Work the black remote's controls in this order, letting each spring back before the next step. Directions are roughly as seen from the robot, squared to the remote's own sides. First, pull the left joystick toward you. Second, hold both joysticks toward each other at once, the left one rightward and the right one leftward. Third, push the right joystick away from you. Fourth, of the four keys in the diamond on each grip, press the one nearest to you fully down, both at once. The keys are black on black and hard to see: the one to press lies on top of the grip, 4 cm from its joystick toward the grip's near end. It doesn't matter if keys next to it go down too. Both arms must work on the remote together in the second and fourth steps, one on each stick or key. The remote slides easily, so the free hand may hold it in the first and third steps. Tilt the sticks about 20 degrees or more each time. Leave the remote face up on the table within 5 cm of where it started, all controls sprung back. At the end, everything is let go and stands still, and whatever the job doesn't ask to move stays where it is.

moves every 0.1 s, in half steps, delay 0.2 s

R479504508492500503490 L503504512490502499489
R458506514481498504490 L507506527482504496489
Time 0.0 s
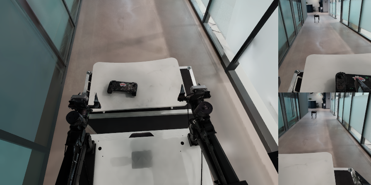C559 R571670369492500600600500508088 L431674359501502600600503499088

R448502521477502508477 L512500539479508494477
R445500525477504512481 L516496544479510492482
R454502521481506510489 L515496536482508494490
R451504523481506512481 L514502538481508494482
R445508525477504512483 L516508542477510494483
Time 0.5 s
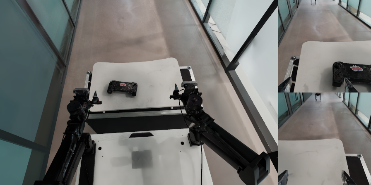C559 R559674373488519597599504511062 L432678366504522597600500496061

R450508521479502512490 L516508536479510492490
R450514521477502510481 L515510536477508492481
R443520522473502509482 L516516540473508493482
R448518519475502510490 L515516534477508494490
R446520519475502510482 L515518534477508494482
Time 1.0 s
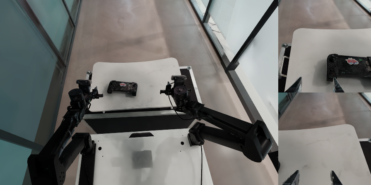C559 R546678378486537592599512510032 L434681375510541591599494491032

R440526520473500509483 L516520538473510493483
R444524518475500510490 L515518534475508493491
R444524516475500510489 L515520532475508491490
R438526520473500509490 L516522536473510491490
R442526516473500507500 L515520532475510491500
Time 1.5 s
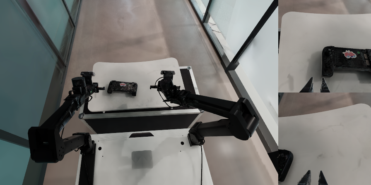C559 R532683383484554582598519507006 L437687383516558579599488489006

R442528516473500507500 L517522532475508493500
R440530518471500509500 L517524534471508493500
R444530514473498507500 L515522530473508493500
R444530514473498507500 L517524528473510491500
R442532518471500507500 L517528532471510491500
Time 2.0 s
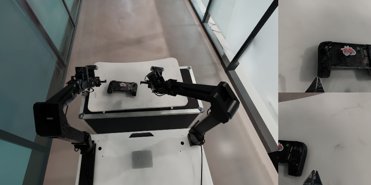C559 R517690388479570568597526503000 L439693392522573564597481488000

R446528517473500507500 L517524528475510493500
R446530515473500507500 L515524528473508493500
R442532516471500507500 L517526530471510493500
R446532515473500505500 L516526526473508491500
R448532513473500505500 L516526522473508491500
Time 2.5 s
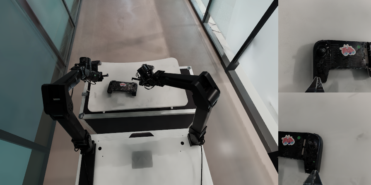C559 R505696392475580554595531499000 L441699400528583548596475488000

R452528513473500505500 L516522522475508491500
R459526512475500506500 L514520518477508494500
R469520507481500504500 L513516509479508494500
R473516505486500503500 L511510507482506494500
R478512504488500501500 L512508505486504495500
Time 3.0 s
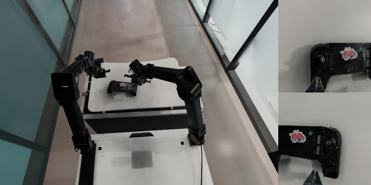C559 R491704396469588535593535492000 L443706408533590528594468489000

R484510502490500501500 L512504503488504495500
R488508501490500501500 L512502501490504495500
R490508503492500501500 L512502499491504493500
R490506503492502501500 L512502499493504493500
R490506503494502501500 L512502501492504495500
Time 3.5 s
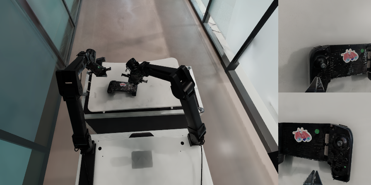C559 R486707397468590528593536490000 L444708411535592520594466490000

R490506503494500501500 L510500501492504495500
R496504500 L508498497494504495500
L509496493496502496500
L509494495
L509494495
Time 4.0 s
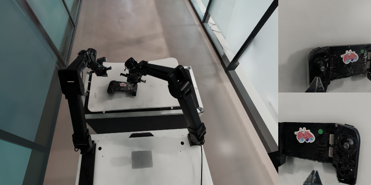C559 R483709398466591524592537489000 L445710412536592516593465490000

L509494495
L506496497
L504496496
L502496498
hold
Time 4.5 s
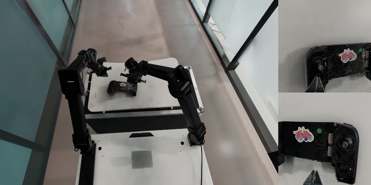C559 R483709398467591524592536489000 L445710412538591515593463490000

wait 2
R489526505 L513514507
R479554510 L527532515
R481550506 L523530514
R484554502 L517540512
R481558508 L515546514500500502500
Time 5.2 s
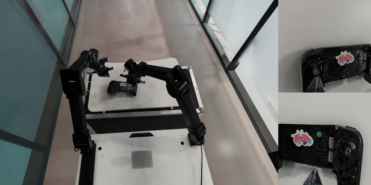C559 R482715399467592523592536488000 L449712413538591514592463489000

R487554507 L509542509
R494538501 L508538503
R494524503 L503536506
R496528500 L500536502
R500530496 L498530496
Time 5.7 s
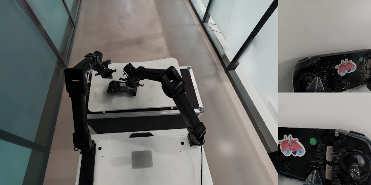C559 R479724400466591524592537488000 L452719414539591514592462489000

R509530491 L495516493
R515530487 L493508491
R520532486 L493502491
R522536484496500496500 L493502493
R526540483495500491500 L493504493
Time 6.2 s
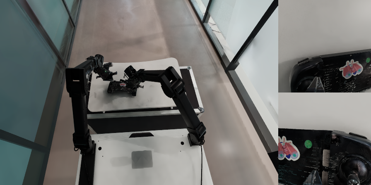C559 R479727400464590526591540489000 L453723412539591514592462489000

R528542481493500489500 L493504493
R530546479493500489500 L491506487
R533550475493500489500 L492508483
R535554473491500487500 L490508483
R535556473489500485500 L489508485
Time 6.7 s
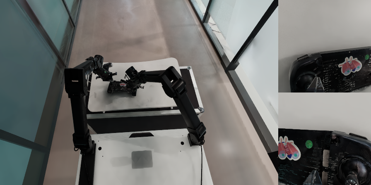C559 R479727400461588528590543490000 L453722410539591515592462489000

R535554471488500483500 L491508491
R535554471488500483500 L492506495
R535554471488500483500 L492506499
R535554473488500483500 L490506499
R535554471488500483500 L490508499
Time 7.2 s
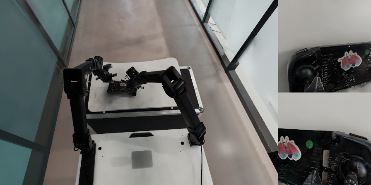C559 R479727400460587529589544490000 L453722408539591514592462489000

R535554471488500483500 L492506499
R535554473488500483500 L492506499
R535554471488500483500 L492506499
R535554471488500483500 L492506499
R535554471488500483500 L494506499
R535554473488500483500 L496504500
R535554473488500483500
R535554471488500483500
R535554471488500483500
R535554471488500483500
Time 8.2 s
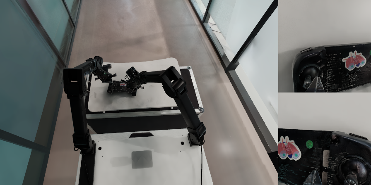C559 R479727400460587529589544490000 L451723408537592514593464490000

R535554471488500483500
R535554471488500483500
R535554471488500483500
R535554473488500483500 L503500510
R535554473488500483500 L502500516
R535554471488500483500 L500500516
R535554471488500483500 L500498516
R535554471488500483500 L500498516
R535554471488500483500 L498498516
R535554473488500483500 L499500512
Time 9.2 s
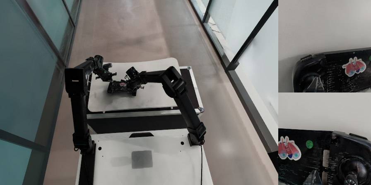C559 R479727400460587529589544490000 L452724411538592514593463490000

R535554473488500483500 L497500508
R535554471488500483500 L495500506
R535554471488500483500 L495498506
R535554471488500483500 L498498504
R535554471488500483500
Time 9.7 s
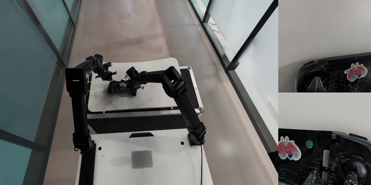C559 R479727400460587529589545490000 L451724413538592514593463490000

R535554471488500483500 L502496502
R535554471488500483500 L502496502
R535554473488500483500
R535554473488500483500
R535554471488500483500
R535554471488500483500 L502498496
R535554471488500483500 L503498492
R535554471488500483500 L501498486
R535554471488500483500 L499494486
R535554473488500483500 L500494484
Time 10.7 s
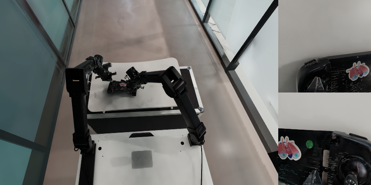C559 R479727400460587529589545490000 L451725412538592513593463490000

R535554473488500483500 L500496484
R535554471488500483500 L500498484
R535554471488500483500 L498498484
R535554471488500483500 L497498488
R535554471488500483500 L499498492
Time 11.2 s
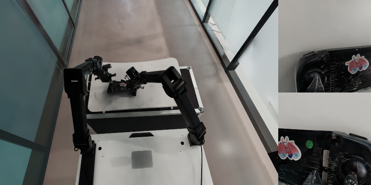C559 R479727400460587529589545490000 L451724409538592514593464490000

R535554473488500483500 L500498496
R535554473488500483500 L500498496
R535554471488500483500 L499498494
R535554471488500483500 L498498496
R535554473488500483500 L500500496
R535554471488500483500
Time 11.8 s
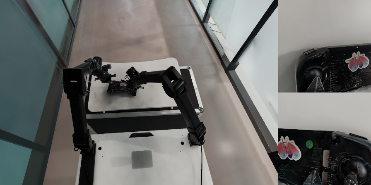C559 R479727400460587529589545490000 L450724408538591515593464490000

R535554471488500483500
R535554471488500483500
R535554473488500483500
R535554471488500483500
R535554471488500483500 L501498510
R535554473488500483500 L502496524
R520532482488500483500 L501498532
R503508492488500483500 L499502530
R494496499489500485500 L498504524
R498480496495500489500 L492502523
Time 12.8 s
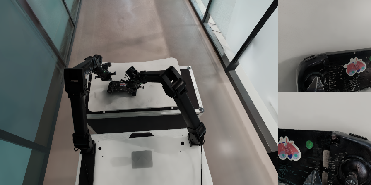C559 R479727400462588527590542490000 L451723412538592514593464490000

R505466492 L486500521
R523464490 L480500514
R533462491 L477502506
R553480493 L480502500
R565496494 L484502494
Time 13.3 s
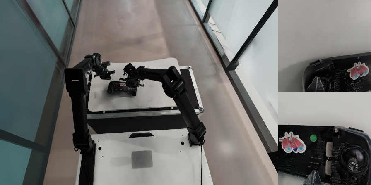C559 R481722399466591523592537488000 L448723414537592513593464490000

R561506510 L490496495506500497500
R548506523 L496492500508500497500
R526504519 L499492506508500499500
R508506517 L503494508508500499500
R498506520 L507496507508500499500
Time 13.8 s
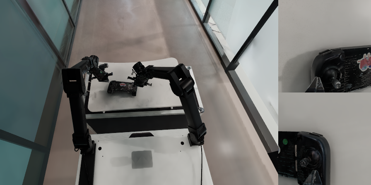C559 R494721400468592524592536486000 L445724410537592511593463492000

R492506517 L511496509506500499500
R491510507 L511496511506500499500
R484508500 L515496512506500499500
R482506498 L517496510506500499500
R482508496 L519494510508500499500
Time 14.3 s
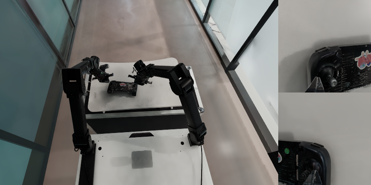C559 R494721404467591525592537487000 L446724409538592511593463491000

R486508499 L517494512508500499500
R484506498 L517494512506500499500
R480506498 L519496510506500499500
R484506496 L515496510506500501500
R488506497 L509494513506498501500
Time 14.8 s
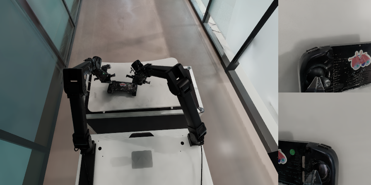C559 R490722405467591524592537488000 L450724408538592512592463490000

R494504495 L505494515506498499500
R494506495 L503494514506500499500
R494506495 L503494514506500499500
R494504495 L503494512506500499500
R496504496 L503494512506500499500
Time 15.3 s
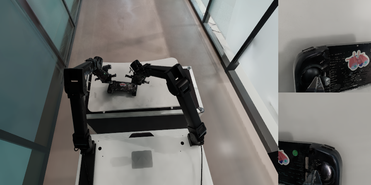C559 R489722405467591524592536488000 L451724408537592512593464491000

R496504498 L503496508
L504496504
L504496502
hold
hold
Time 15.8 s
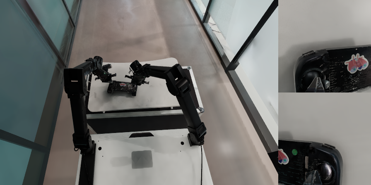C559 R489722404468591524593536488000 L451724409537592514593464490000

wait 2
R510500499 L490500499
R522500498 L480502498
R534498497 L470502497
R542490500 L464502496
R531488493 L470500483
R519486488 L477496472
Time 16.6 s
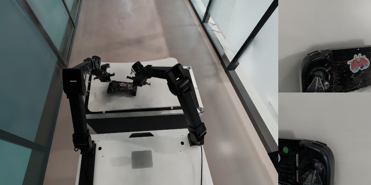C559 R492724403467592523592536487000 L448723410538591515592463490000

R504486482 L500492462
R494488479 L520492460
R487488487 L547504473
R486490495 L562514486
R498492504 L539516494
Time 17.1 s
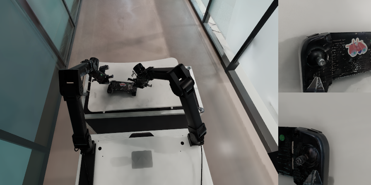C559 R493723398466591522592537489000 L449721403539591515592462489000

R501496508 L522526500499496506500
R501502510 L518538506499496506500
R503502508 L514536503497496506500
R507502507 L502534498495498506500
R509502509 L488530499497496506500
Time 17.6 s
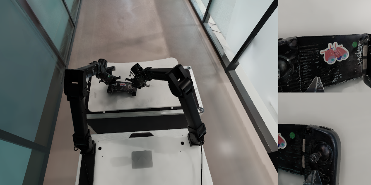C559 R489722398465591523592538489000 L461723403540590515591461488000

R511500509 L482532496497496506500
R513500509 L481532494497498506500
R511500509 L481534488497498506500
R511500509 L482534482497498506500
R511500507 L484530482497498506500
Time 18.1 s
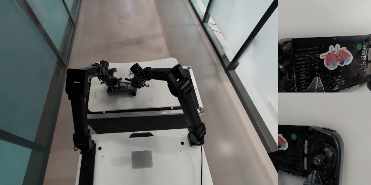C559 R488722399465591523592538489000 L461727402540590515591461489000

R512500505 L482534478495498508500
R512500505 L481538474493498509500
R512500505 L479540472491498509500
R512500505 L477544468489498511500
R508500505 L477546466489500511500
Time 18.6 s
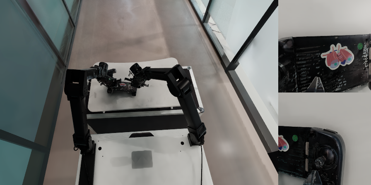C559 R488722399465591523592538489000 L461728402543588519590459488000

R506500505 L479546466487500513500
L479546466484500515500
L479546466484498515500
L479544466484498515500
L479544466484498515500
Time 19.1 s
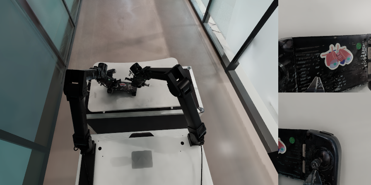C559 R489722400467591524592537488000 L461728402544587521590458486000

L479546466484498515500
L479546466484498515500
L479546466482498514500
R502502504 L479544466482498514500
R503502508 L479544466484498515500
R503502514 L479546466484498515500
R501502514 L479546466484498515500
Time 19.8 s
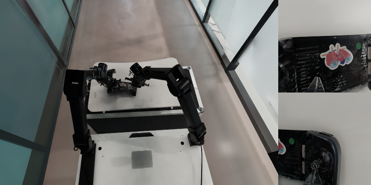C559 R489723400467591524592536488000 L461728402544587521590458486000

R501502512 L479546466482498514500
R501500514 L479546466482498514500
R500498518 L479544466484498515500
R500500518 L479544466484498515500
R501498512 L479546466484498515500
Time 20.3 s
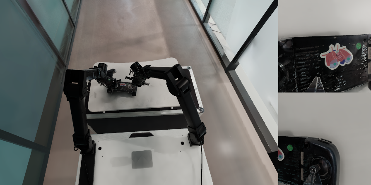C559 R490724403468592523592536487000 L461728402544587521590458486000

R499498508 L479546466482498514500
R499496506 L479544466482498514500
R499496506 L479544466482498514500
R499496506 L479546466484498515500
R499496506 L479544466484498515500
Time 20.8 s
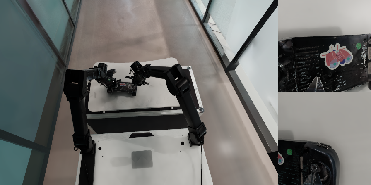C559 R490724404467592523592536487000 L461728402544587521590458486000

R499496506 L479544466484498515500
R500496504 L479546466484498515500
R500498504 L479546466482498514500
R500498504 L479546466482498514500
R500498504 L478546464482498514500
L478544464484498515500
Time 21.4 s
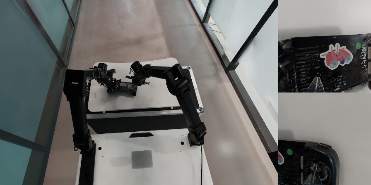C559 R490724404467592523592536488000 L461728402544587522590458486000

L477546466484498515500
L479546466482498514500
L478544464482498514500
L478544464482498514500
L477546466482498514500
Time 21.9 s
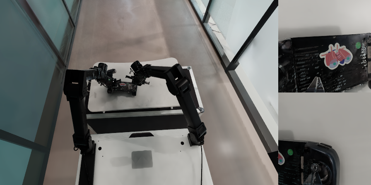C559 R490724404467591523592536488000 L461728403544587522590458486000

R499498490500498500500 L479544466484498515500
R500498480 L479544466484498515500
R499498472 L486522482482498514500
R497498468 L494500499482496514500
R497498474 L494500499485496513500
R497494474493496493500 L486486495491498513500
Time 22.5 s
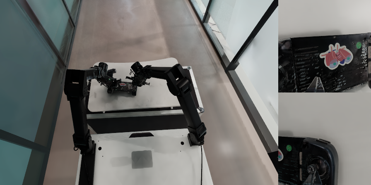C559 R490724403467591524592537489000 L461728403543588520590459487000

R497492470487496489500 L479478488490498517500
R498494462483494484500 L464476480488500521500
R502506458482496484500 L456478479490502523500
R506512462483496484500 L456492479490502521500
R505512470485498486500 L457502484490502519500
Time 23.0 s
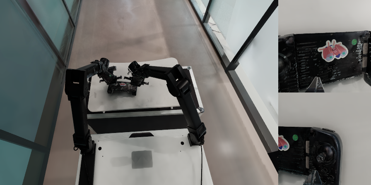C559 R489720399471593521594531490000 L460721402535593513594467490000

R505510474487498489500 L459506488492500517500
R503512474487498491500 L463510488492500515500
R503512474487498491500 L467512489493500513500
R503510474489498491500 L469510491493502513500
R504510476489500493500 L473512491495502512500
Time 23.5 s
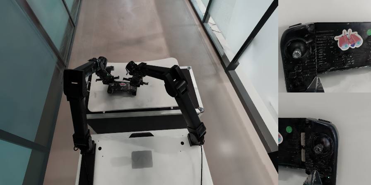C559 R489721397478596516597524490000 L453720400526596509596475490000

R502510482489500493500 L473518489493500511500
R501512486489500493500 L473522489493500511500
R503510486491498493500 L477522490493500511500
R506510482492500495500 L481518492495500510500
R506508482492500497500 L485514492495500508500
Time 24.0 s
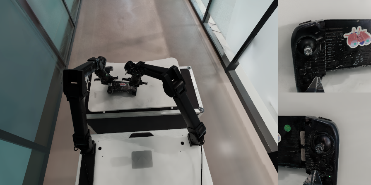C559 R489721396481597513597520490000 L450720399522597507597478490000

R504508482492500497500 L486514495495500508500
R504508484492500497500 L485514492495500508500
R501506486494500499500 L485514492495500508500
R499504490 L489510493
R499502494 L492506495
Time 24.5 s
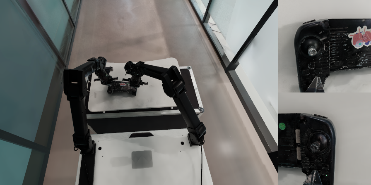C559 R490722395483598511598518489000 L449721399520598506598481490000

L496504498
hold
hold
hold
hold
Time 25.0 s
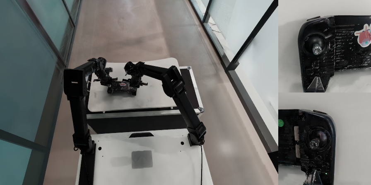C559 R489722394483598509598518489000 L448722398518598505598482490000

R500504498500498500500 L500504498
R502508498 L502508498500498500500
R502510498 L502512500
R500512502 L502514504
R500512502 L502514500
R502514500 L500512500
R502512500 L500510500
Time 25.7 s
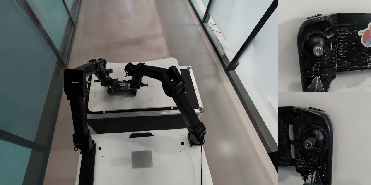C559 R490724394483598509598518489000 L448724398518598504598482490000

R502512502 L502506504
R504510502 L502506504
R504510502 L500506504
R504512502 L500506504
R502510502 L502506502
R502510502 L502506504
R504510502 L500506504
R504510502 L500506504
R502498504 L502496504
R501488506 L501486506
R504466504 L500464504
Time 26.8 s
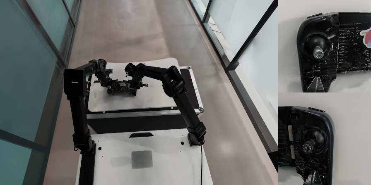C559 R490724393482598509598519489000 L448725397518598504598482490000

R508448501 L496444502
R525426492508500501540 L479424494507498495540
R535410487516500506540 L465410490513496489540
R550412483519502508540 L449412485516496485540
R556422482519504510540 L443422482516498485540
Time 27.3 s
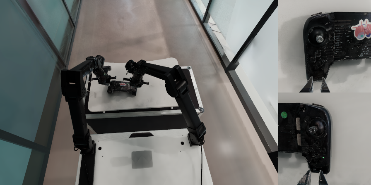C559 R492714392482598510598519489020 L446715397519598507598481491020

R552442485521504508540 L451440483514498485540
R543454490521504508530 L463454486516498485529
R522476500516502506513 L485474492509500489513
R507488509508502503500 L502486500507502493500
R501498510 L510492505505504494500
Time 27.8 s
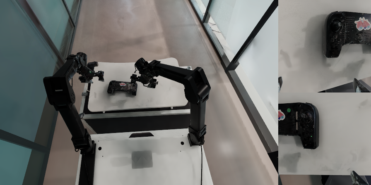C559 R503700386476595522596527490084 L433701394527595517596474493084

R501500506 L508492505504502496500
R503500508 L506492505
R503498508 L506492505
R501500506 L506494505
L504496502
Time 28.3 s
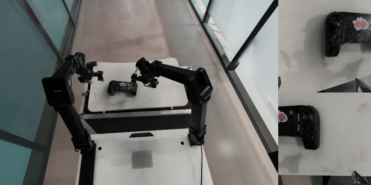C559 R504698386475594524595528490087 L433700393529594518596472492087

hold
hold
hold
hold
hold
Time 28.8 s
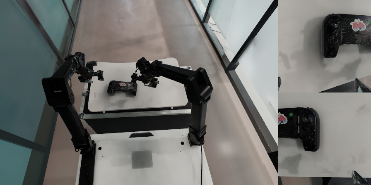C559 R504698387475593525595528490087 L433699394530593520595471492087

hold
hold
hold
hold
hold
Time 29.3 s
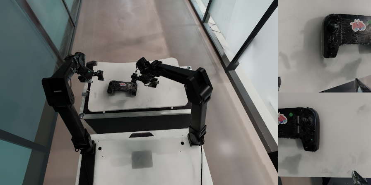C559 R504698387475593525595528490087 L433699394530593520595471491087

hold
hold
hold
hold
hold
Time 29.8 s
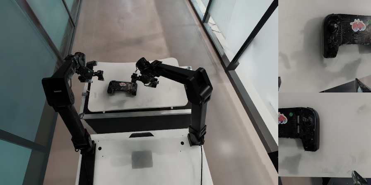C559 R504698387475593525595528490087 L433699394530593520595471491087

done
